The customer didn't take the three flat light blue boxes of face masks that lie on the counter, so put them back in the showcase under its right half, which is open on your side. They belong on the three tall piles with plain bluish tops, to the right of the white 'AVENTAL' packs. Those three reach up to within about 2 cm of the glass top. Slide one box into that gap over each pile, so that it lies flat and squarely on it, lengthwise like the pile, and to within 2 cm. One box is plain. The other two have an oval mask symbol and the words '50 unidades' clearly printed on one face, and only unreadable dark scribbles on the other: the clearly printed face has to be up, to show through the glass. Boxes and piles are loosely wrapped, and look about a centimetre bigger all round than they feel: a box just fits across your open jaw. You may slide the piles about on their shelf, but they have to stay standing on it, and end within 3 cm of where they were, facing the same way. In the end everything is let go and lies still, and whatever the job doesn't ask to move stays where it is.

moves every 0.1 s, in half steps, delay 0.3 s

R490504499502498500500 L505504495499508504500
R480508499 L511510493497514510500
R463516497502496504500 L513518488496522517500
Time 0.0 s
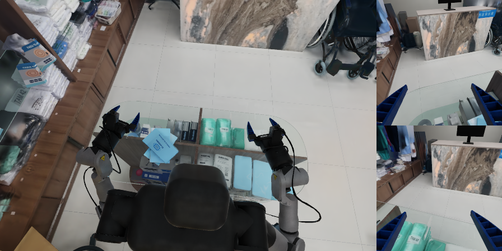C567 R589719352483525595598498518102e600729225 L433722367535525590593500464102e419747256

R453520494504494503500 L518522484494528519500e436468490
R451522494506494503500 L518524482495530521500e430462491
R451522494506492503500 L520526481495530523500
R449522494504492503500 L522526481493530521500
R451524494504494503500 L522524481495532521500e445456511
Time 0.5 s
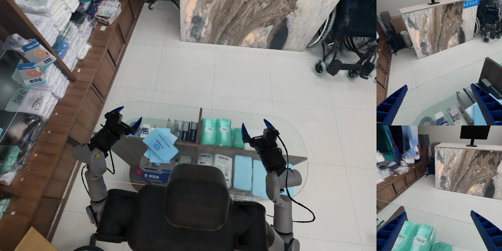C567 R579723351479520596598498522102e594733223 L438727363550535579581513443102e408740256

R449522494504494503500 L522520483495532521500e443450511
R449522492505494505500 L520526481493530523500
R450520490506494503500 L522524481495532523500
R454524488504494503500 L522520483495532521500e457446526
R459526479502494504500 L522520483495532521500e453438526
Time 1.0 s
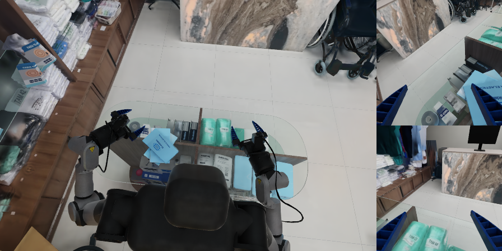C567 R568727350474515595596499527102e588735219 L443732358561549563560523423102e396731259

R464528472502496504500 L520524481495532523500
R468532468502496502500 L522524483495532521500
R467532466 L522520483495532521500e475442538
R469532466500496502500 L522520483495532521500e473432538
R469528466502496504500 L518522482495530523500
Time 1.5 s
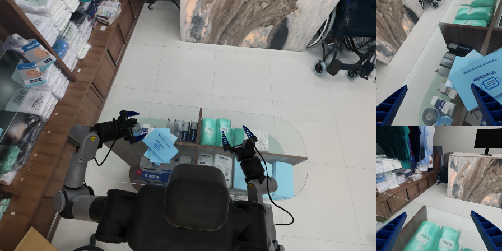C567 R558733344469510595595499531102e584734211 L449738353566565539526528408102e388718268

R469534466500496502500 L522522483495530523500
R467536464500496502500 L522520483495532521500e498450551
R467534464 L522518483497532521500e500444550
R467538464500494502500 L518520484495532523500
R467534464500494502500e569454515 L522520481495532523500
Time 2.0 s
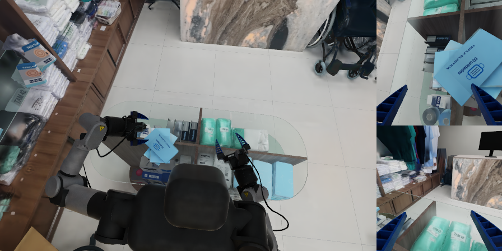C567 R550739336466506594594499534102e589726205 L455744348559579517494526404102e387707280

R465538462500494498500e546468516 L522518485497532521500
R467532464502496502500 L522518485497532521500e525470553
R465534464500494502500 L522518485497532521500e527464553
R465532466500494502500 L520518485497532523500
R470528470 L520518485495530521500
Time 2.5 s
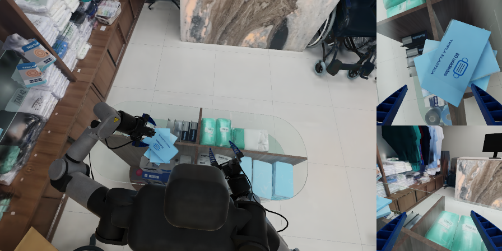C567 R543746328464503593593500536102e599719206 L459749343547588500465518408102e391701291

R481520478500498500500 L515510492498520512500
R486516484502498500500 L509506493499514510500
R486514484 L511510491497516510500e517472524
R486516484500498502500 L511508493497516510500
R488512487 L505506495499512508500
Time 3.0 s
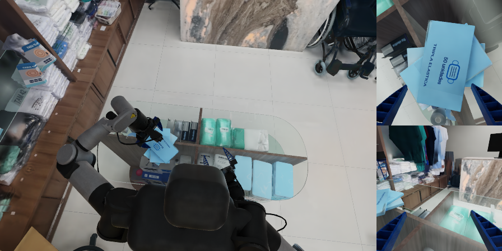C567 R537751322461501592592499539102e601719208 L463753340531594489444509418102e397695301

R491510491 L505504495499508506500
R493508493500498500500 L506504497499508506500e510476513
R493508491 L508504497499508504500e512474513
R491508491 L504504498499508506500
R491508491 L503506496499508506500
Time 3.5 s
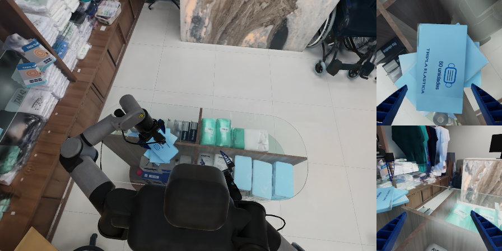C567 R534754319460500592592500540102e601719209 L465755338523596483434503425102e401691306

R495506495 L504504498501506504500
R499504496 Le502478504
Le500478502
hold
hold
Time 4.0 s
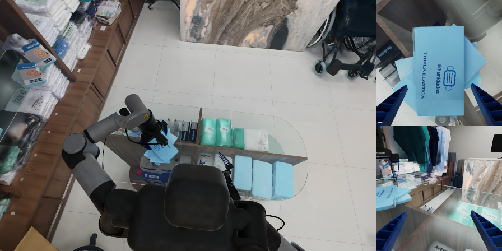C567 R533755318459500591591500541102e600720209 L466756337519596482431500428102e403688308

hold
hold
hold
hold
hold
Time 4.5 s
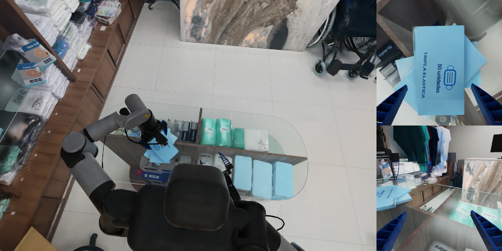C567 R533755317460500591591500540102e601719209 L466756338519597482431500428102e403686308

hold
R496502497502490500500 L502516500
R493502495502482500500 L504534498
R489502493500474498500 L503550494
R487500492500468500500 L503554494e502502502
R487500492502464498500 L501542494e502492504
R487500492501464496500 L496526499
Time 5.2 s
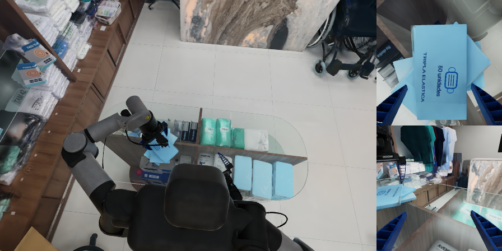C567 R531755316447500585585501553102e608715218 L467763337519597483431501428102e404687308

R487500492502464498500 L498512502
R487500492502464498500 L500506500
R491502495504472498500 L500504500500500498465e500484502
R494500497504478498500 L498502500500500498465e500480502
R496502499500488498500 L494498503500500502478
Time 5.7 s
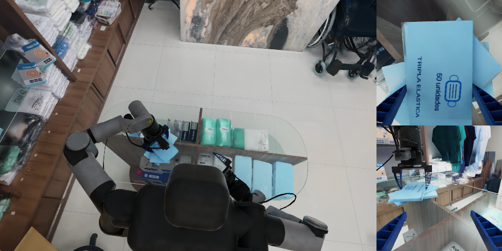C567 R527755312423500564564501577102e617708234 L467768337519596482431500428096e404687309

L498500502500500502479
L502482500500500500479
L500462500
L514444498502498502490
L528436496505496505490
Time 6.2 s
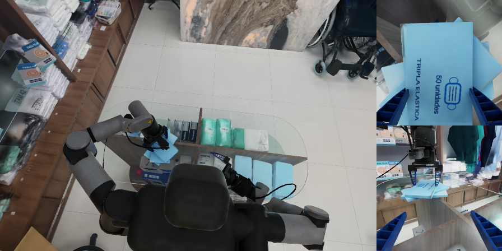C567 R527756312419500558558500581102e619705240 L467767337519596482431500428089e405684309

L522458497e513458508
L535474493507500505490e526460515
L549476490509496511490
L559472488509500509490
L557476487509498511490
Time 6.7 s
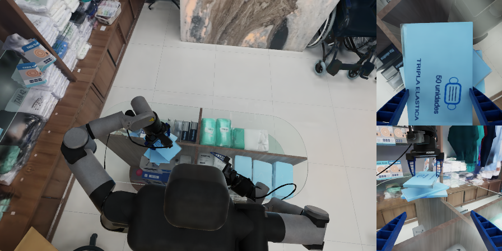C567 R527756312419500558558500581102e619705240 L472756336516598485434499425089e408678311

L561478486512496513490
L563478486512498513490e573450523
L559482486510496513490e579444516
L551482491510496513490
L541486493509498511490
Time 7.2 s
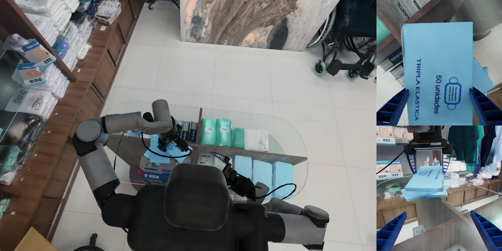C567 R527756312419500558558500581102e619705240 L490749332505600495437500422089e423671317

L531490494507496509490
L522492497505498507490e544458494
L518494498505498505490e539454491
L512492502507498505490
L512496500505498505490
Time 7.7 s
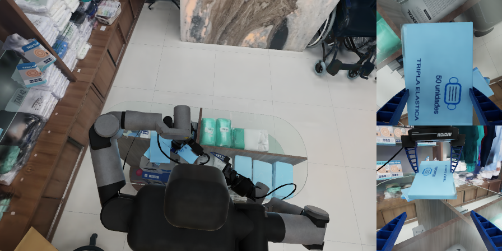C567 R527756312419500558558500581102e619705240 L499747329499600500440499420089e437665319

L510496501
L508496499502498504490e523474491
L508496499e525472491
L508494503504498503490
L504496503
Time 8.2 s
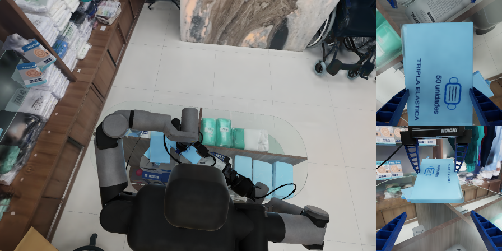C567 R527756312419500558558500581102e619705240 L503746329495600504441500419089e444659318

hold
L496498502
L496498502
L496500502
hold
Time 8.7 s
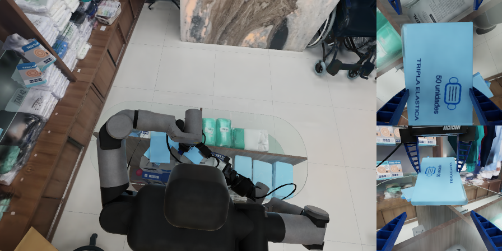C567 R527756312419500558558500581102e619705240 L505745329495600505441501419089e447657317

hold
hold
hold
hold
R495496505
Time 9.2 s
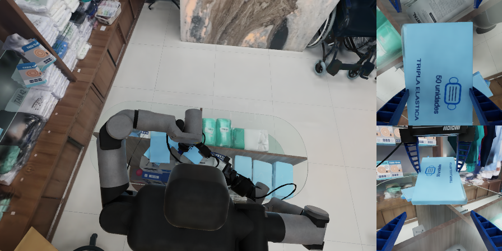C567 R526756312419500558558500581102e619706240 L504745329494600505442501419089e447656317

R489494509502500502500
R480486517
R475486521
R482486514
R483488512
R484490514
R482488514
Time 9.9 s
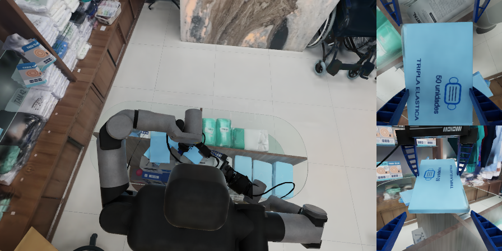C567 R522754316419499558558500581102e618708242 L504745329494600505442501419089e447656317

R485490510
R489492507
R489494507
R489494509
R489492509
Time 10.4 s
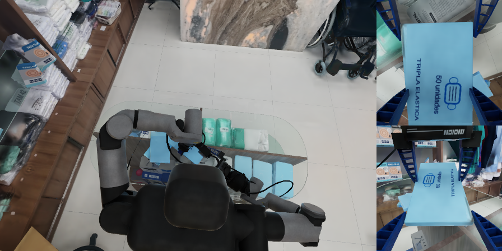C567 R519752318419499558558500581102e617709243 L504745329494600505442501419089e447656317

R489492509
R493494505
R496496502
R498498500502500500465
R498498500502500500465
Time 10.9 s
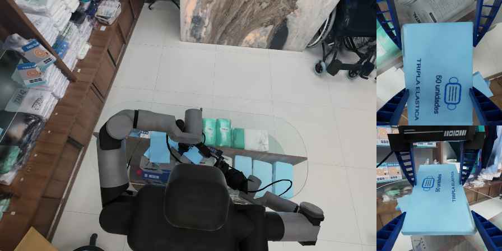C567 R517751320419499558558500581102e617710243 L504745329494600505442501419089e447656317

R498498502502502502478
R498498500502500502480
R500498500500500500480
R500498500500500500481
hold
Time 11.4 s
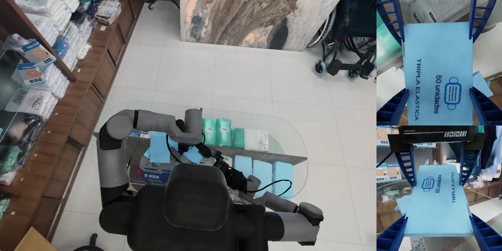C567 R517751320419499558558499581087e617711243 L504745329494600505441501419089e447656317

hold
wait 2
L500500500500500502514
L500500500500500502514
L500500500500500500511
hold
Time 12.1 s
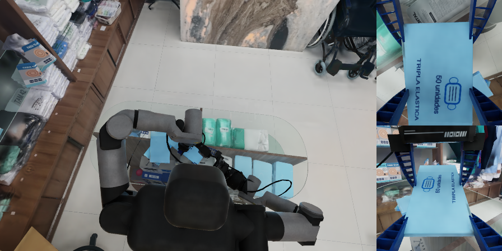C567 R517751320419499558558499581087e617711243 L504745329494600505442500419091e447656317

hold
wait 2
R511504495 L500488498
R519508488 L503476496
R539514473498504498490 L510458497
R556514463496508499490 L510450497
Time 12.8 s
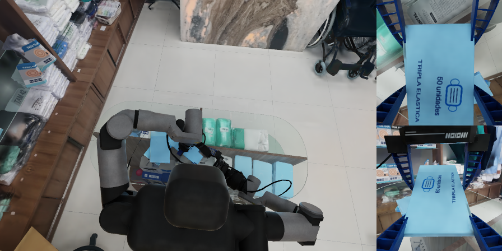C567 R517750320419498558558499581087e617710242 L504745328493600505442500419102e448656317

R539510473496506499490 L508466499
R537506473496510499490 L502482502500504500500
R550500465496514499490 L496486501498506500500
R561506456494514497490 L496482502498504498500
R537504473496508499490 L498488502
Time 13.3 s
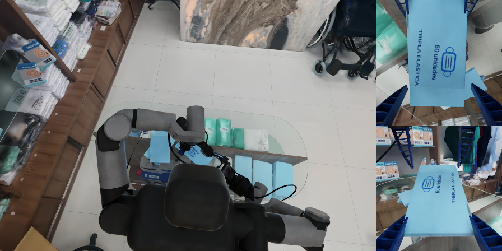C567 R527752313422500563563500578087e619704237 L505737327493600505440500420102e448652315

R537504475496510499490 L493500505498506498500
R550498467496514499490 L485506506498512498500
R561504456494514497490 L481510506496512497500
R539504471496508499490 L488508504496506499500
R539504471494510499490 L487510506498506498500e486498498
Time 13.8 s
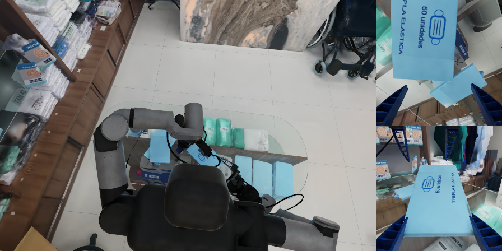C567 R541753304430504572572502570087e621695229 L503735328495600503434499424102e445652315

R554502465496514499490 L483512506496512497500e480498499
R561504456494516497490 L477512509496512497500
R541506471494510497490 L487510506498506498500
R538506469494508499490 L484512504496508501500
R554502463496512499490 L483514506496512499500
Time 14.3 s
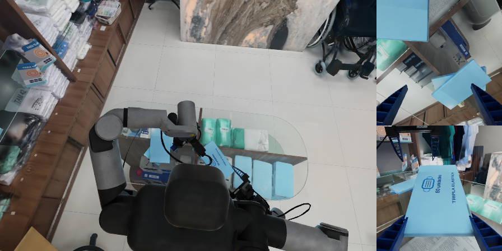C567 R552752296438507578579503562087e622687226 L499737330497600500428498431102e440653316

R563508456494516497490 L479514509496512497500
R541506471494510497490 L485510506498508498500
R538506469494510497490 L485510506496508499500
R552502463496514499490e496482486 L483514506496512499500
R561506454494514497490 L479516507496510497500e484500498
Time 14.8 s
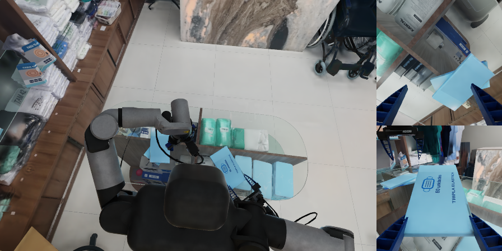C567 R564753288446511584584504554087e622681224 L495740331498600497422497437102e435655316

R541504471496510497490 L487510506498506498500e491494495
R541504471496510499490 L485508506498506498500
R554502463494512499490 L485510506496512497500
R561506454492514497490 L479514507494512499500
R538504469496510497490 L487510506496506499500
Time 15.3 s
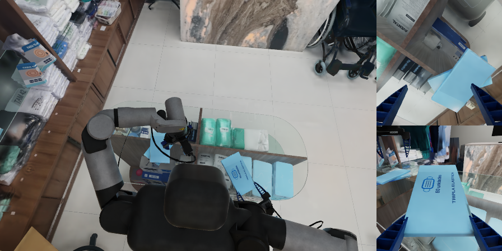C567 R577753279457514589590505543087e621677222 L491743332500600494416497446102e432657316

R534506463496512497490 L483512506496508499500
R542506452494516499490 L479514507496514497500e488502498
R542510448492516499490 L479514507496512497500e490498497
R519512443494518497490 L477514509496510499500
R497516432494520497490 L477514511496512499500
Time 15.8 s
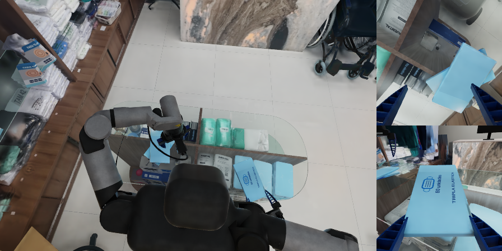C567 R587754271467519592594504533087e620676219 L487746333501599490410496456102e429659316

R492516435492518499490 L477516507494512499500
R486516437492518499490 L479514507494512499500
R478516434494518499490e466510438 L479514507496512497500
R473518431492520499490e459512433 L479514507496510497500
R488514455494514497490 L485510506496506499500
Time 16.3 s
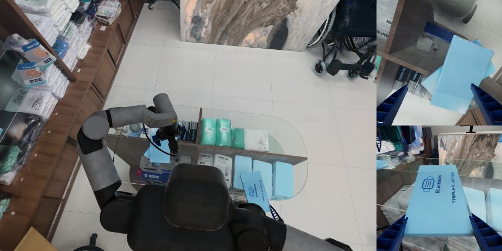C567 R588757256482525595598503518087e616678210 L481749336501599486406496467102e426661316

R486512455496512499490 L486510504496506499500
R479516442496516497490 L483512506496510499500e498500498
R473520429492520499490 L477514507496512499500e496502499
R482512454494512501490 L485508508498508498500
R481516458496510499490 L485510506496508499500
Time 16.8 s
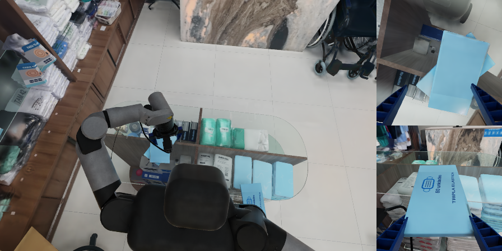C567 R583761242496529596600501503087e608681197 L477752337501598482403497477102e424663316

R477524448496514497490e441514451 L479514507494512499500
R473526445494516499490e437512450 L479516507496512499500
R481532464496512497490 L480514505496510497500
R482538484498506498490 L481512506496510497500
R483536494 L483512506496508499500
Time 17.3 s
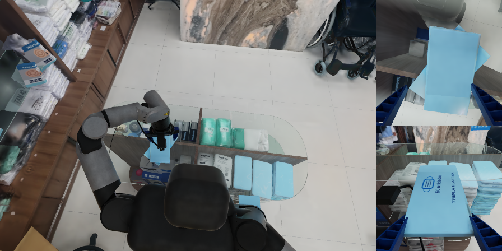C567 R577766229509534594600500491087e597686187 L472755338500598478401498488102e423665316

R485530496 L486510504496508499500
R489518495500502500490 L492506501
R492514499e483508492 L496504501
R494516501 L496504501498504500500
R496516501 L494506503
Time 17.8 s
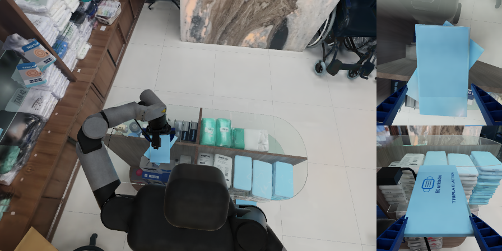C567 R573774227512534593599499488087e589692183 L468757340500597475400499496102e422668316

R494514501 L496506502
R496512502 L496504501500502498500
R496512502 L494504501498504498500
R494514503 L494504501e504494499
R496510501 L498502500e504492499
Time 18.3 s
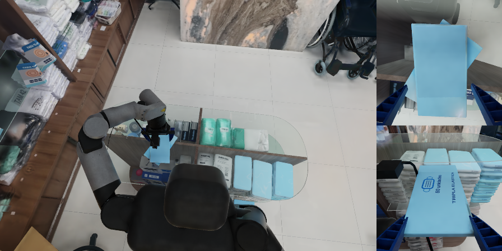C567 R572777227512534593599499487087e587694182 L467758340500597474400500499102e422668317

hold
hold
hold
hold
R501500508 L500518500
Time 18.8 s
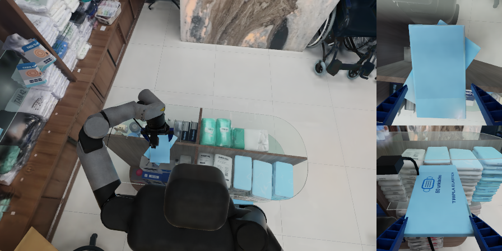C567 R571779227512534593599499487087e586695182 L467759340500596474400500499102e422668317

R502502518 L500536500
R506500530 L498550496502500502500
R507500537 L497554494
R507498539502498500490 L499542492
R507498537506498501490 L497530492
R507498539508500499490 L498516498e494520501
R505498542506500499490 L498506498e494518501
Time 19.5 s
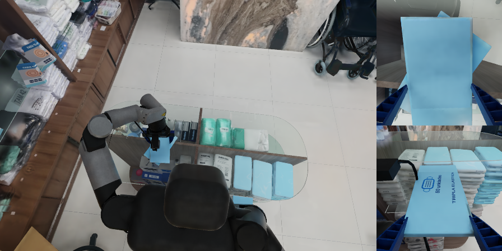C567 R572779235512534593599500488087e589695184 L467769340500597475400500499102e423672318

R507498554506500499490 L500502498500498500465
R510496563508500499490 L498500500500498500465
R511496571510500499490 L498502498500498500471
R512494575512500498490 L498502500500500500471
R509494555510500499490 L500502500500500500471
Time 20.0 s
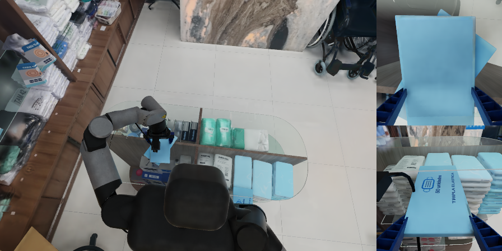C567 R573779246512530595599500488087e591697185 L467771339500597475400499499096e422675318

R507494556510500499490e497514504 L500484500
R509496567510500499490e497520504 L500466500
R509496555510500499490 L502466502
R507494541508500497490 L518458500503498496490
R505496542508500499490 L531442494505496495490
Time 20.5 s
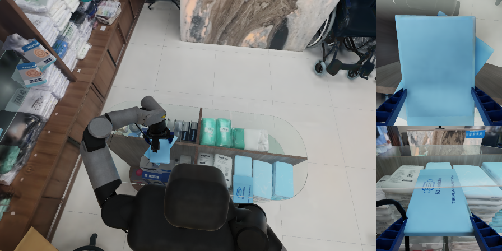C567 R576779263512521597599500488087e592701188 L467767339500597475400499499096e422673317

R504496532506500499490 L526454499505498495490
R504496514504500499516 L538468497505498493490
R502498504502502500516 L555472491507494493490
R500498502500500500512 L563468490509496491490
R499498494502500500500 L563470490509498491490
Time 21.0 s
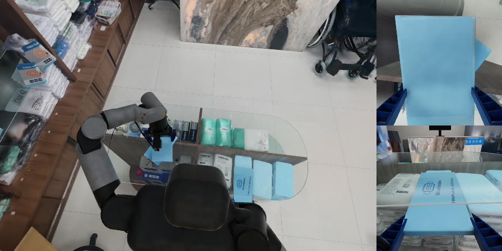C567 R577779269512517598599500488090e592704189 L472759338504597478400503495096e421668316

R500500488506500499500 L567470489509496491490
R498502484506500499500 L571470489509496491490
R496502482508500499500 L569472489511496493490
R495502476512502498500 L569472489511496493490
R495504474512502498500 L569470487509498491490
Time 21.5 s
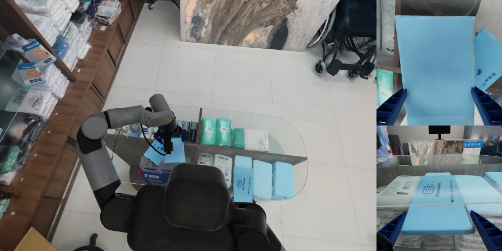C567 R577778268512514598599500488101e591706189 L489752335512598486401511490096e425664316

R495504478508500499500 L569474489509498491490
R496502484508500497500 L571476489511496491490
R496502486508500499500 L571478487511496491490e527496505
R497504490508500499460 L571480487513496488490e527502505
R499504496508500499460 L571486485511494489490
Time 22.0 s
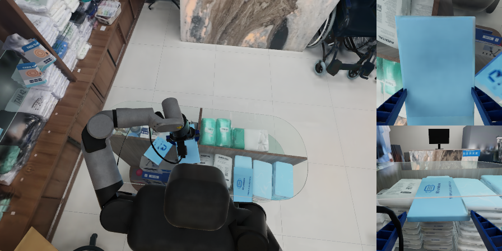C567 R576778262513504599599500487101e586712189 L507746333520598495403519486096e432660317

R498502498510500499472 L570488483511494489490
R499502506506500499491 L573488485513494488490
R500502512 L571490485513496488490
R502500514502500500500 L571490485513496488490e541508505
R505500520 L571488487513494488490e543514505
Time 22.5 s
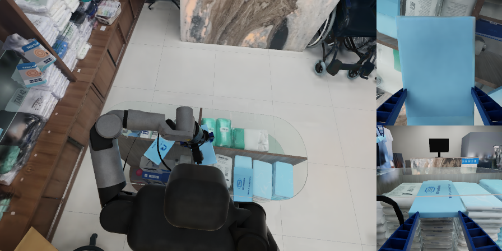C567 R575779261513497599599500487060e584716191 L525742330530595507407531482096e441659318

R506500528 L572490483511494489490
R504498530504500499500 L568492483511496491490
R505498540e499506504 L563490488511496491490
R506500550e502504504 L557490489511494491490e542520501
R511496553 L533494494507498495490e523524505
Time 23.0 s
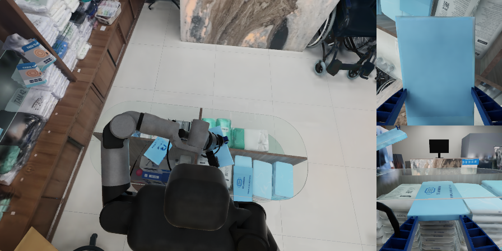C567 R576779267513495599599500487060e584718192 L543740326539590519412542480096e451660318

R509496553 L513498492
R506496544
R504496534
R502498498
R498498466 Le497514504
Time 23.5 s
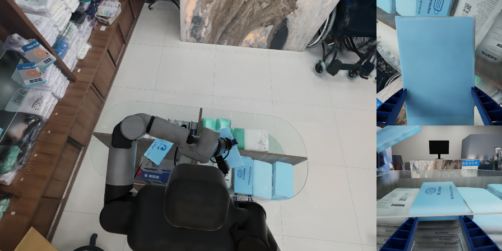C567 R578779279513495599599500487060e585719194 L550739325542588524414547480096e458662318

R492502438496500501500 Le497516504
R491502429
R493502444
R498482454496498499500
R504458453498496496500
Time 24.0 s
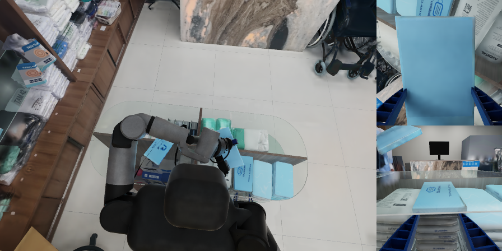C567 R577778269513495599599500487060e585716192 L550738325542588524414547480096e458663319

R506470467
R509462495499498496540
R516442512501494492540e527444489
R517444510499494492529
R518454528501494490509
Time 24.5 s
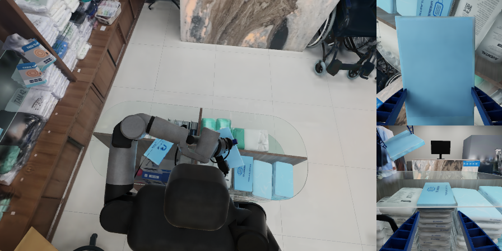C567 R578769263510496599599496490083e588708189 L550738325542588524414547480096e458664319

R514460549501492490500
R515462553501492490500
R499466555502490486500
R486470560502488482500
R484476550502490486500 Le496510502
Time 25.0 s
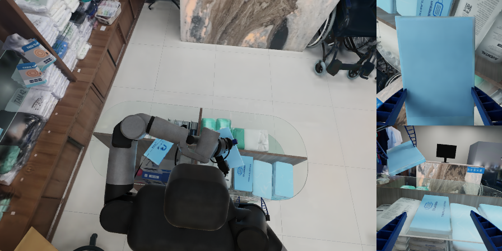C567 R581759272504495600599488496101e595699189 L550738325542588524414547480096e458664319

R472478546504488485500 Le497510504
R458482550503484479500
R460482547502486482500
R465484541502488484500
R466486537502488486500
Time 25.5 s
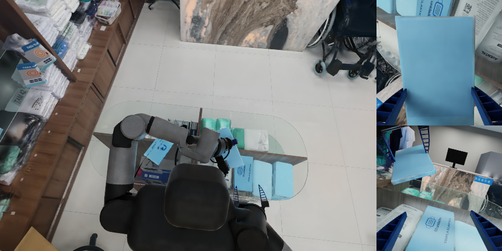C567 R575754285491494599596472507101e600697192 L550738325542588524414547480096e458665319

R470488532502490488500
R475490527503492490500
R482492518501494494500
R486492516501494494500
R488494514501494494500
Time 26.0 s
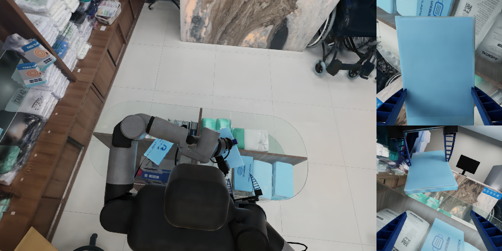C567 R567751293482495598590459515101e602698194 L550738325542588524414547480096e458665319

R489494511501496496500e496502497
R489496511501496496500e495502495
R493496511499498496500
R491496509499498496500
R491494509501498496500
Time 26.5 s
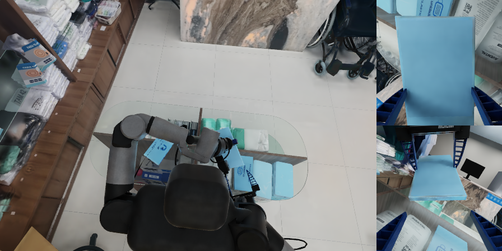C567 R564750297477495597587455519101e602698195 L550738325542588524414547480096e458665319

R495498505
R498498502
hold
hold
R497496508
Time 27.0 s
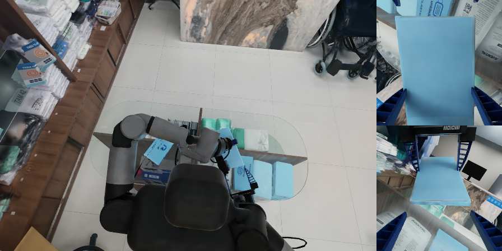C567 R562749298476495597586453519101e602699195 L550738325542588524414547480096e458665319

R496492513
R493486523
R490486530
R495488521
R494490517
R492492519
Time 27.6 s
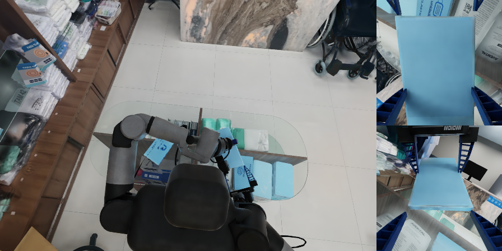C567 R561748302475496597586453520101e602700195 L550738325542588524414547480096e458665319

R493488521
R494490517
R495492511
R495494511
R496494513
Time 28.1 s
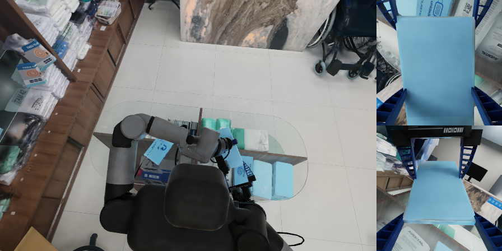C567 R559746307475496597586453520101e601702196 L550738325542588524414547480096e458665319

R496494513
R495494511
R497496506
R498496502
R500498502500498500465
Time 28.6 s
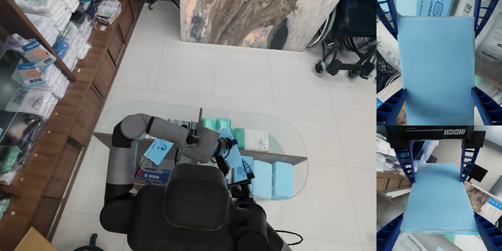C567 R558745309475496597586453520101e601703196 L550738325542588524414547480096e458665319

R500500502500498500465
R500500500500500500472
R500500500500500500472
R500502500500500500472
hold
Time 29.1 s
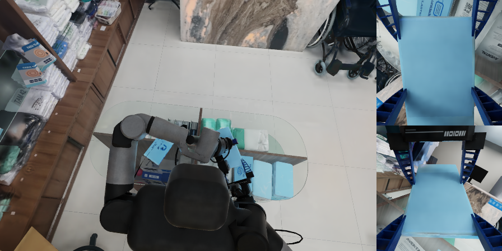C567 R558744310475495597586453520095e601703196 L550738325542587524414547480096e458665319

hold
hold
hold
L500502500500500500514
L500502500500500500507
L500500500500500500506
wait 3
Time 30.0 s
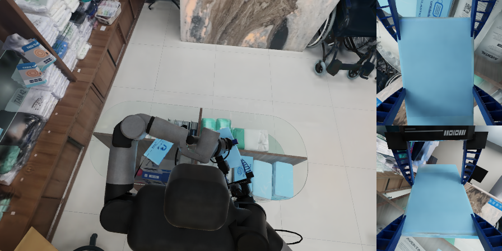C567 R558745309475495597586453520095e601703196 L550738325542588524414547481102e457664319

R505502489 L493484495
R510506481 L486470488
R525516460495504505490 L476458485500502500500
R538518447493506507490 L468454484498504502500
R523514463494504503490 L479470493
R528512464493506505490 L476490501499506504500e478508505
R543510454491510509490 L462504503497512506500e467516508
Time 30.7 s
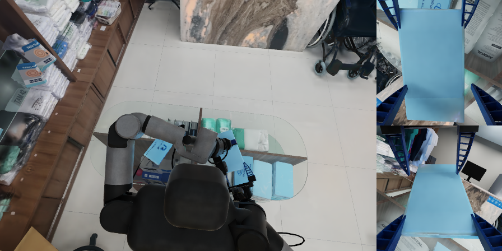C567 R562746303478496597588456518095e602699195 L545732322541588522413546481102e453662319

R549516445489512509490 L456506506495510507500
R549514445489512509490 L455512508495512509500
R549512445487512510490 L451518510495514511500
R551512445487512510490 L449522513493514511500
R534508463493508507490 L467514508495508507500
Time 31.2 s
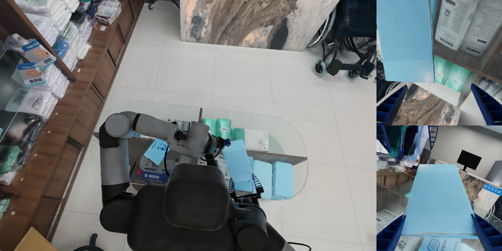C567 R573749290487502599593466513095e603690193 L536732323538591515409539490102e445663320

R532510464493508507490 L467514510495506507500
R543508454491510509490 L457520510495514509500
R549514443487512510490 L447522515493514511500
R534508463493508505490e493478493 L465516509495508507500
R527508460493508505490e491480491 L467514510495508507500
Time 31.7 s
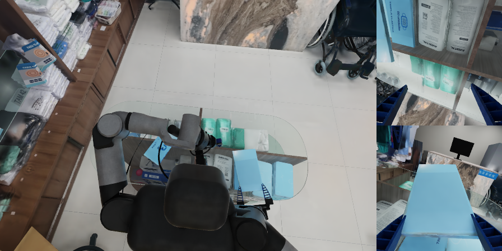C567 R583751280495509599596474507095e603682192 L527736325533594508406533499102e439666320

R536510447491512509490 L455520510495514509500
R538514437489512509490 L445524515493512511500
R526516432489510509490 L445524513493514511500
R515518430491508507490 L447522513493514511500
R509518426491508507490 L447524513493514511500
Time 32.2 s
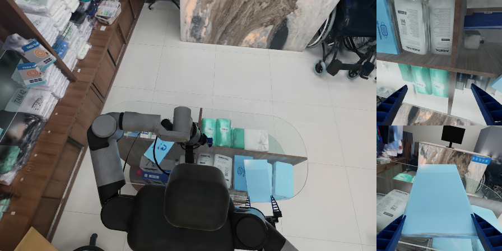C567 R592754268503516599598482500095e602677191 L515741328525597500404525510102e433669320

R504512455495506505490 L469514508495508507500
R502512455495506505490 L469514506495506507500
R503512441495508507490 L459518509495514511500e494488497
R501518425493508507490 L447522513494514513500e494488497
R500512452495506505490 L467510512497508506500
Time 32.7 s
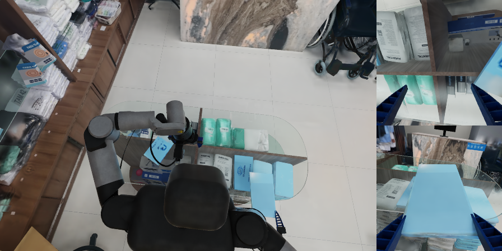C567 R594757254508522597599489495095e599675188 L505746330518598493404519521102e429671319

R500512452494506503490e478500483 L467512510497508506500
R502512439495508507490e471502479 L457520510495514509500
R505516425491510507490 L447524511493514511500e496494499
R502510451494506503490 L467514506495508507500e502484498
R500516454494504503490 L465514512497508508500
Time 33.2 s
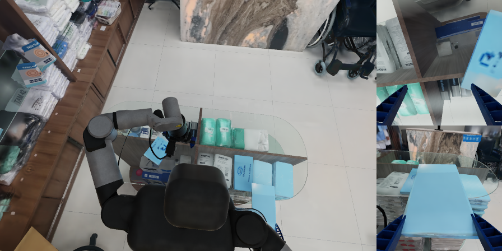C567 R594761237513528595599495488095e593677184 L493751333507599486407511534102e428670319

R501522441495506507490 L451520514495514511500
R500524439495508507490 L449524511495514511500
R499532462496504502490 L453524510495514511500
R499538480496502501490 L455522512495514511500e508490501
R503534490 L461518509495510509500e512484500
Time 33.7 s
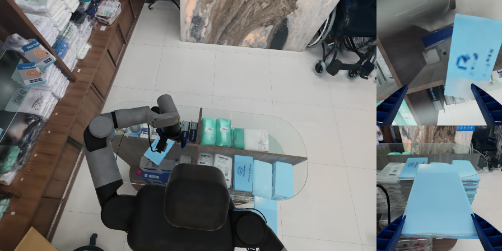C567 R594766224517533593598499483095e589680182 L483756335498598482410506543102e428670319

R501528490 L469510510497508506500
R501518494500502502490 L483508506499506504500
R500516500 L486506502499504504500
R500516502 L484508502499504504500e508488499
R500516502 L484508504499504504500e510486499
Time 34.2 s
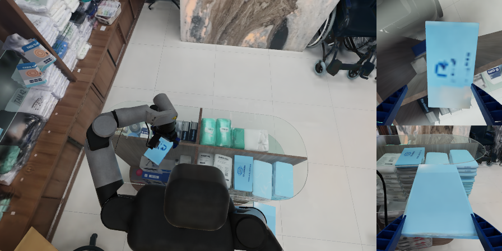C567 R594773220517535592598500481095e586687180 L475760338490597480414502551102e429669319

R502514500 L489502505
R502512500 L490502503498504502500
R500512502 L490504503
R500512502 L488506502498502502500
R500508500 L492504499
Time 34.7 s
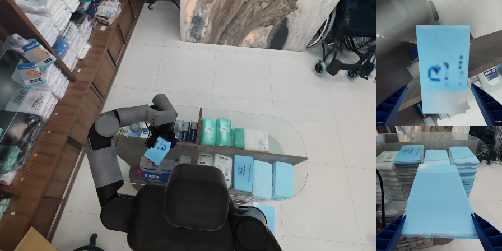C567 R594777221518535592598500481095e585690180 L471761339487597479416501555102e430668319

hold
hold
hold
hold
R502502512 L498516500
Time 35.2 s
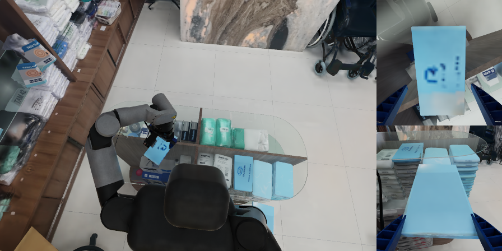C567 R594779221518535592598500481095e585692181 L470762339486597478417500555102e430670319

R503504522 L496532499
R509500539502498498490 L496546497
R513500551 L496552497
R514498563504500498490 L495542495
R515498569 L498528496
R515498573506500499490 L500512500
R516496577508500499490
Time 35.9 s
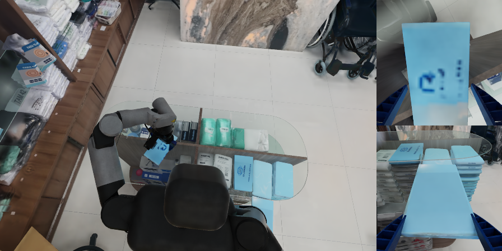C567 R596780231518535592598499481095e588691182 L469772338486597478417500555102e431673320

R511498557
R511496557508498499490 L502500500500500502465
R514498565510498499490 L502500500500500502465
R513496557510500497490 L500500500500500500478
R511498555516500496490e493534505 L498500502500500500481
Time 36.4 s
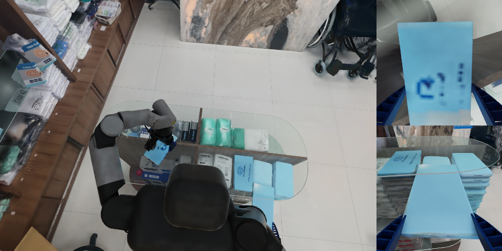C567 R599780248518530594598500481095e591693185 L469774338485596478417500555088e431675321

R513498567522500495490 L498500500500500500481
R513496553518500496490 L500500500500500500481
R513494551516500498490 L500482500
R514496561518500496490 L500464500499500496490
R514494565518500496490 L510442501501498490490e470476490
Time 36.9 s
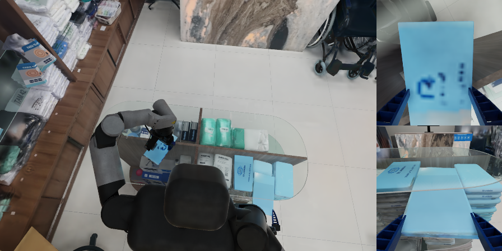C567 R602780262518517597598500482095e591701187 L469773338485596478417500555087e430674320

R511494557514500496490 L518432500500498486490
R509494541510500499490 L536436497501498476490
R508496531508502499490 L546444496502496469490
R506496517 L552450493502496467490
R503496508 L556452493502496467490
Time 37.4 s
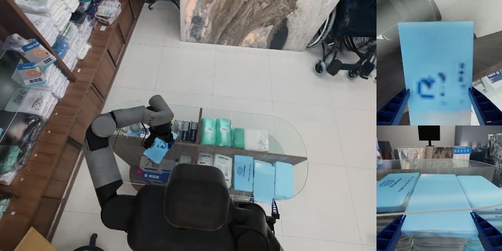C567 R604780274518507598598500482095e591708191 L472761337496597478416509554087e425670318

R502496504500500500514 L555452491502496467490
R502496504500500500508 L553454491500496466490
R500498482500500498507 L553454491500496466490
R493500461 L553454491502496467490
R486502439 L553454491502498467490
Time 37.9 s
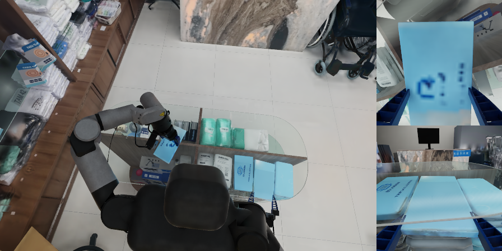C567 R605779276519505598598500481101e591710191 L487748335528594479421535551087e415667313

R483500430496500502500 L549458492500496470490
R489502447 L531472494499496480490
R487480459497496506500 L535468493501498478490
R483454460497492510500 L547458492500498470490
R481440476496488513500 L547460492500496470490
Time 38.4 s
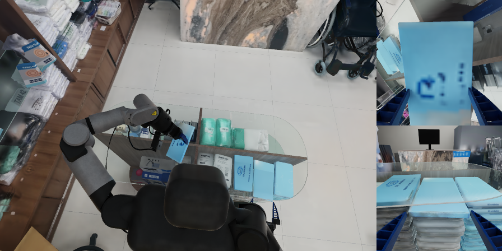C567 R602779264519506598598500481101e590706189 L498739333549585481430552549087e409668310

R480434499498488514500 L539468493501496474490
R481438508500488512500e524432499 L533472494499498478490
R478444519498488512500e525436505 L530480494499498480490
R478444531498488514500 L531484494501496478490
R474446536498488516500 L530486494499496478490e487536496
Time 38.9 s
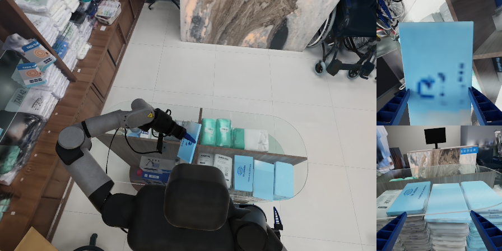C567 R597763261507509599599511492101e596690188 L510730331570570483444568547087e405673308

R473450538498488514500 L528490494499498478490e490542497
R469450542498486516500 L530494494501498476490
R469452542498486516500 L529494492499498478490
R465456543498482518500 L533494492499496474490
R461458545499480522500 L539492493500496468490
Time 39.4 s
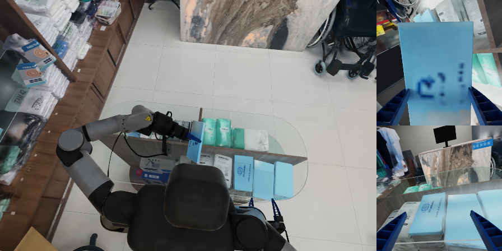C567 R590750270495510599597525502101e604677194 L517727330583554486457577547087e403681307

R475476527500486514500 L523498493497498480490
R475486521498486516500 L526494495497498480490
R467486528497480525500 L538488495500496472490
R462480535499474526500 L541494491498494468490
R462482535499474526500 L539492493498496466490
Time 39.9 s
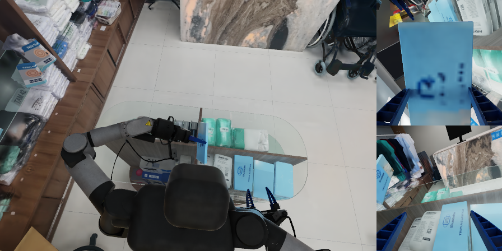C567 R584743278481509598591539514101e612671203 L524726329592537488472584547087e403693306

R462482535499476526500 L541490493498496466490e527606474
R462482535499476526500 L540492495498494466490
R462482533499476526500 L539492493500494466490
R462484533499476524500 L540492495498496466490
R464484533499476524500 L540490495498496466490
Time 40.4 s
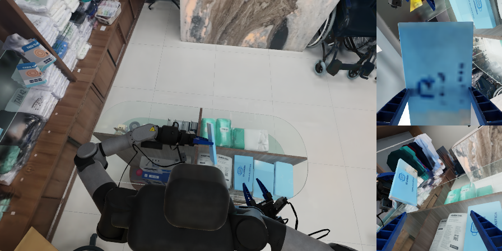C567 R574738286459502591573561531101e617672213 L535724327599508491497588547087e408714301

R468484530499476524500 L536490499498494468490
R480490521500486514500 L522494499497496480490
R484494518501490510500 L516496500496498484490
R482494516500488512500 L516494502500498484490
R484492516500490512500 L518494500498498484490
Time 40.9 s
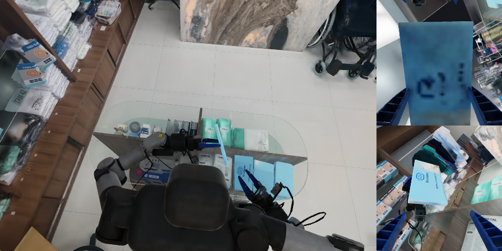C567 R566734294443493582552574543101e620676219 L544722325598482495518586547087e421735292

R486494514499492510500 L514494500498498486490e541530473
R489498509501494506500 L508496501499498490490e533524476
R493498507501494504500e506506519 L506496503499498492490
R493498507499494506500e507504525 L508496503501498492490
R489496509499492506500 L510496501501498490490
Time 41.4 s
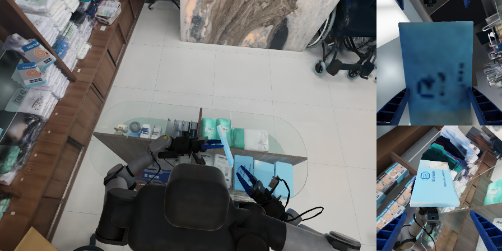C567 R562732297437487577540579546101e621680221 L548721325596471496528584547087e430742286

R489496509499494506500 L508496501499498490490
R493498505 L504498501497498494490
hold
Re504500512 Le509504493
Re504500512 Le509504495
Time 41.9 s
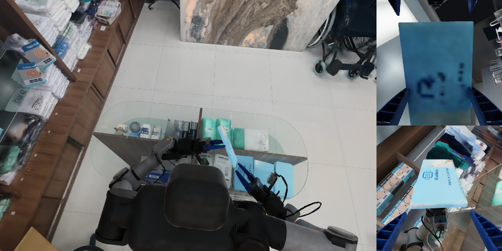C567 R560731299435484574534581548101e622682224 L550721324593464497533582547087e436745283

hold
hold
hold
hold
hold
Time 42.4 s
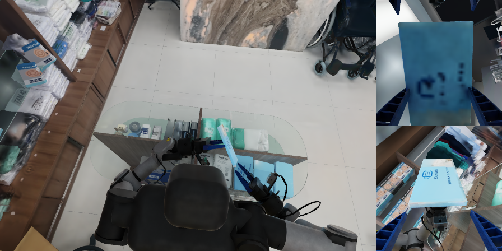C567 R560731299434484574534581548101e622682225 L550721325593464498533582547087e436745282

hold
hold
R499496506500498502500
R496494513
R489492522
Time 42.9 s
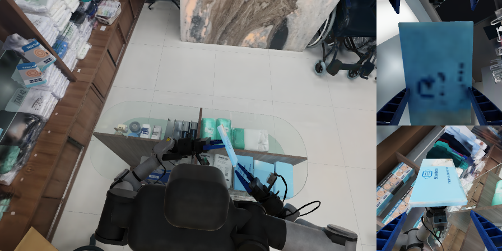C567 R560731299434484574534581547101e622682225 L550721325593464498533582547087e436745282

R485490528
R490492519e505498522
R492492517e505496526
R490492517
R490492517
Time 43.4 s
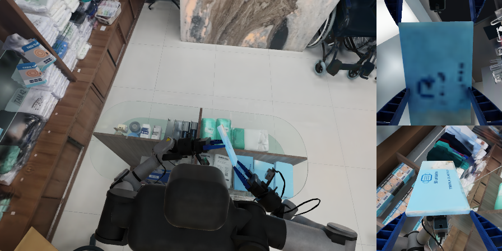C567 R558729304434484574533581548101e622682227 L550721325593464498533582547087e436745282

R492494515
R495494511
R495496511
R496496513
R494494513e503498520
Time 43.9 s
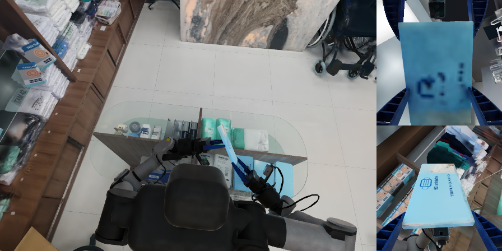C567 R556728307434484573533581548101e623681230 L550721325593464498533582547087e436745282

R493494511e503498520
R495498505
hold
R500502500500498500465
R500502500500498500465
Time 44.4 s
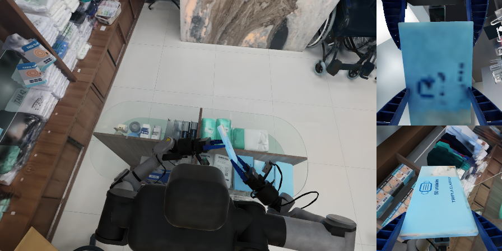C567 R555727310434484573533581548101e623681233 L550721325593464498533582547087e436745282

R502500500500500500478
R500500500500500500478
R500500500500500500478
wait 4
L500500500500500500516
L500500500500500500516
L500500500500500500513
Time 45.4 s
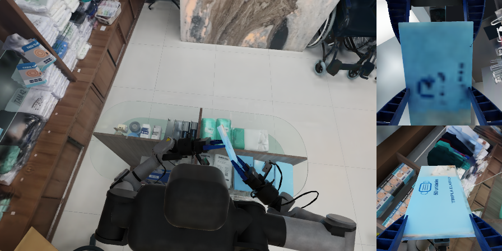C567 R555727310434484573533581548090e624681233 L550721325593464497533582547087e437745282

hold
hold
hold
hold
R505504489 L492504499
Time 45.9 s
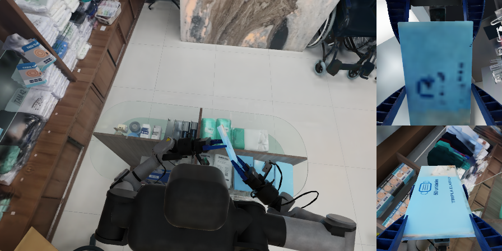C567 R555727310433484573533581548090e623680233 L550721325593464498533582547102e435745281

R510508481 L482508498
R526516464499504494490 L467514498
R538520453496508488490 L461516497
R548522450494512485490 L461516497
R554520451494514481490 L466512498e489508475
R549518457494512481490 L470510500e493508477
R549518457494512481490 L468504504494498503500
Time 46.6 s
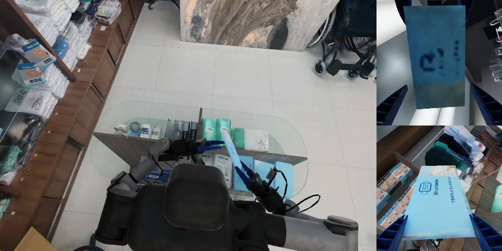C567 R562730301437488576541579546090e623676232 L543724324593464497533582547102e432746279

R553518455493514479490 L465502507493498505500
R551518455493514479490 L465502509494496503500
R550516453494514481490 L465500509490496503500
R554516453493516479490 L463500509489496505500
R553516455493514479490 L463498511491496505500
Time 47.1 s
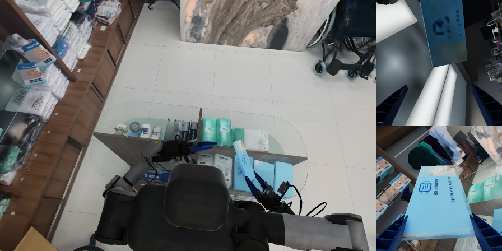C567 R575733291446502584560571537090e623667235 L535726325594466500530584544102e426746275

R553516455494514481490 L463498511491496505500e476496483
R554516453493514479490 L463498511491496505500e475494481
R550516453494514481490 L463498511491496505500
R550516453494514481490 L463498511491496505500
R554516453495516478490 L461498511491496505500
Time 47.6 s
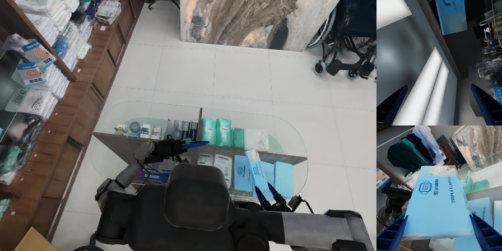C567 R589737279459515590577559525090e622664235 L525726328595471506525590537102e418744271

R550516453495514480490 L465498509491496505500
R542520448494512483490 L465498509491496505500
R539524445494514481490 L463498509489498505500
R537526443496514482490 L463498511491496505500
R531528442496512484490 L465498511491496505500e480490484
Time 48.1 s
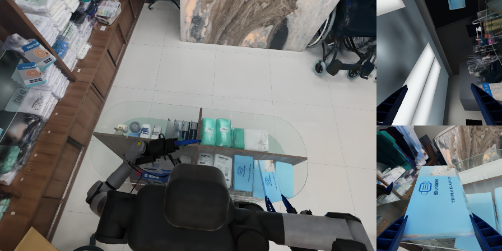C567 R603741266476525594590543511090e621666229 L515725331596477513519594527102e409740268

R526532438496512484490 L465498509491496505500e480490484
R524532436496512484490 L465498511493496505500
R515520458497508490490 L477498507494498503500
R515520458497508490490 L477498507494498503500
R521528447498510484490e479516442 L471498508490498503500
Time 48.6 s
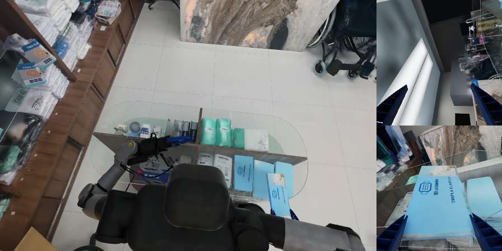C567 R610748253489530595595530501090e620670220 L507725333597482517514597520102e403736266

R524534436496510484490e471520431 L465498509491496505500
R519520457498508488490 L476498505495498505500
R517520458498508488490 L476498505494498503500
R521528447498510486490 L471498508492496503500
R524532438496512484490 L465498509491496505500
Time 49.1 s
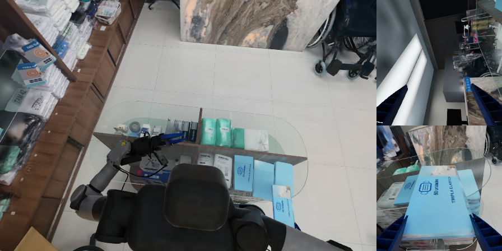C567 R615755240500533594598519493090e614675207 L500725335597487521511598514102e397731264

R515520462497506490490 L479498507495498505500
R513524462499506490490e466516456 L477498507495498505500
R520534451498508486490e452528444 L467498508490498503500
R525536444496512484490 L463498511489496505500e484484488
R518542465499508490490 L467500508491496505500
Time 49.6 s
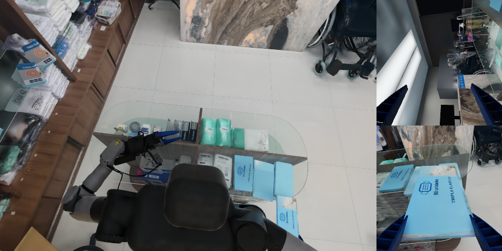C567 R619761230509534593599510487090e609681199 L494725337597491523507599508102e393727263

R508544485499504494490 L470498506493498505500
R505540493 L474498505492498503500
R503532492499502496490e474530483 L479498507494498503500
R501522496e476518485 L486500504
R506514497 L488500504498498502500
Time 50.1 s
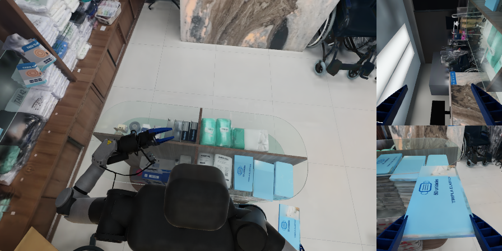C567 R623771222518535592598501481090e600690191 L485724339596497527504600499102e390723261

R504516499 L490500501
R500518502 L490498501496500502500
R500516502 L492498501
R498514502 L492498501
R498514502 L492500501498498500500
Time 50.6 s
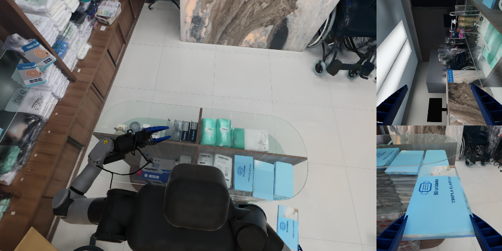C567 R623775221519535592598499480090e597695189 L482724340596499528502600496102e388721260

R498516502 L492500503
R500510500
R500504500e491502493
Re491498493
hold
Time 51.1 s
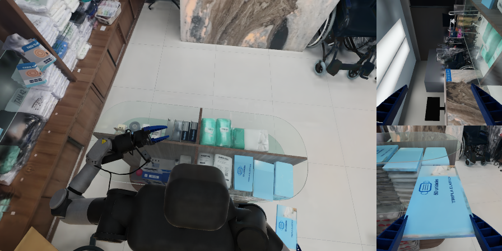C567 R623779222519535592598500480090e595698189 L481724341596500529501600495102e387719260

hold
hold
hold
hold
R501500510
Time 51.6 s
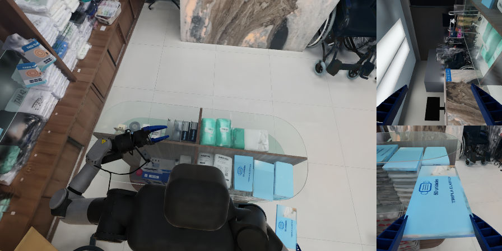C567 R623779221519535592598500480090e595698188 L480724340596500529501600495102e387719260

R502502518
R506500530
R509498535500500502490
R509496537502500502490
R507496537506500499490
R507498539506500499490
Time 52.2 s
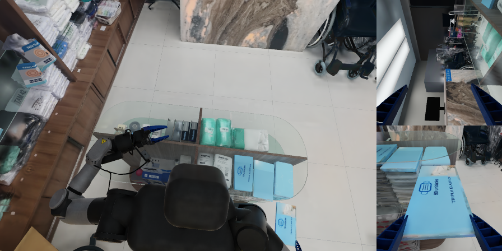C567 R624779226519535592598500480090e597696189 L480724340596500529501600495102e387719260

R509498541506500499490
R511496551508500499490
R512498561508500497490
R513496571510498497490
R514494575512498498490
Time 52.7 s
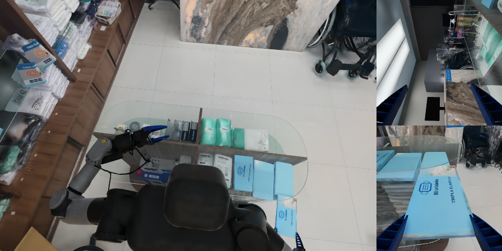C567 R626779236520531593598501479090e600695192 L481724340596500529501600495102e387719260

R511494557510500499490
R511494557510500499490e501512506
R515496567512498496490e501518508
R513494555512500496490
R508494545508500499490
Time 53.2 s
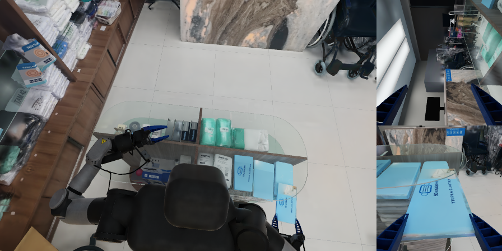C567 R630779253520524595598501480090e603697195 L481724340596500529501600495102e387719260

R508496543508500499490
R506496531506500499514
R504496514504500499514
R501498504500500500511
hold
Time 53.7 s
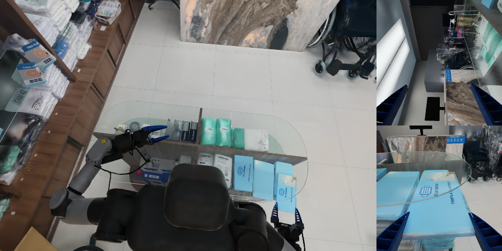C567 R632779262520518596598501480091e603700197 L481724340596500529501600495102e387719260

hold
hold
hold
R499500492506500497500
R496500482510500497500
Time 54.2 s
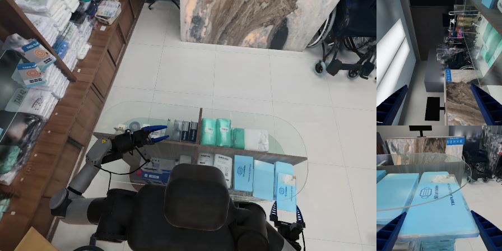C567 R632778263520518596598501479101e602702197 L481724340596500529501600495102e387719260

R492506471514500496500
R491504465516500496500
R492508471514500496500
R493506479512500496500
R496506488512500498460
R497506494514500498460
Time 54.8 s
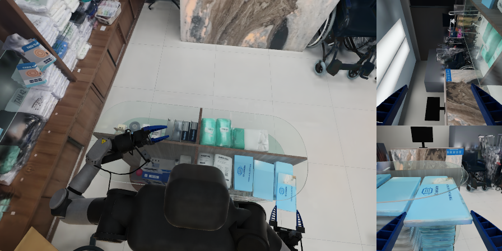C567 R630778256520505598598500480101e597712198 L480724340596500529501600495102e387719260

R499506508510500497471
R500506518504500498490
R504500528
R506500533502500500500
R509498539e504496499
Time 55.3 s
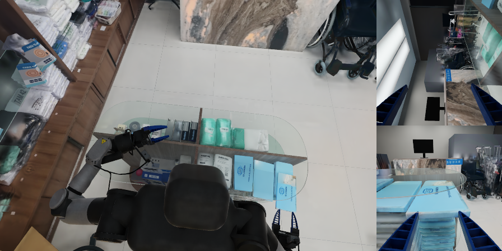C567 R630779255520496598598500480060e592722202 L481724340596500529501600495102e387719260

R508498545e504496499
R514494545
R510496543
R507498537
R504498532
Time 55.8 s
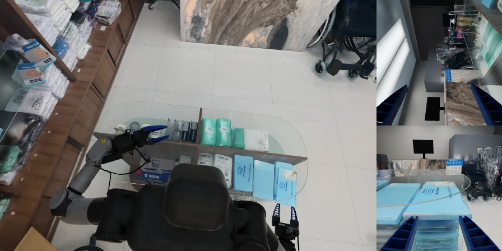C567 R632779265520496598598500480059e594721202 L481724340596500529501600495102e387719260

R498498500
R494498472
R489502445
R486502437496500502500
R490504455
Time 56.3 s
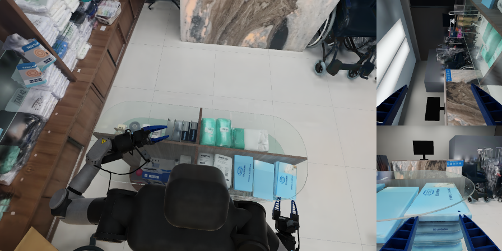C567 R633778267520495598598499480059e595720202 L481724340596500529501600495102e387719260

R491486459494500501500
R488470451494500501500
R494460454492500503540
R496458472492500503540
R498474486496500501529e499458474
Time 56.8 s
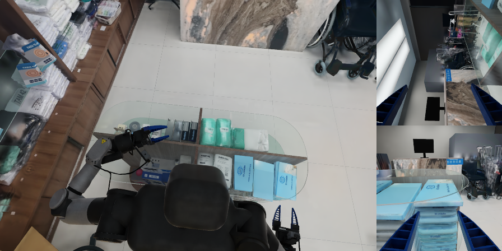C567 R630775255520499598598500480066e593715197 L481724340596500529501600495102e387719260

R497492494498500500510e492488487
hold
hold
hold
hold
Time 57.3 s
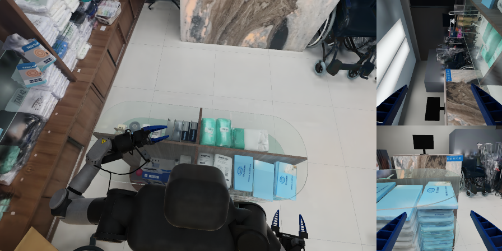C567 R630770252520502598598500480101e594707192 L481724340596500529501600495102e387719260

hold
hold
hold
hold
hold
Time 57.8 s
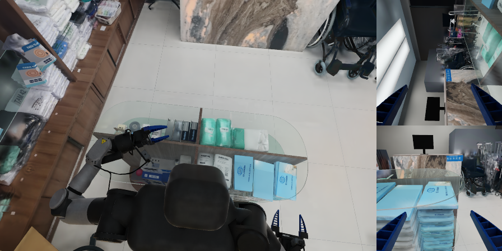C567 R630770252520502598598500480101e594707192 L480724340596500529501600495102e387719260

hold
hold
hold
hold
hold
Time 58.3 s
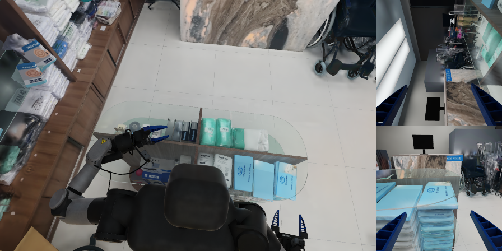C567 R630770252520502598598500480101e594707192 L480724340596500529501600495102e387719260

done
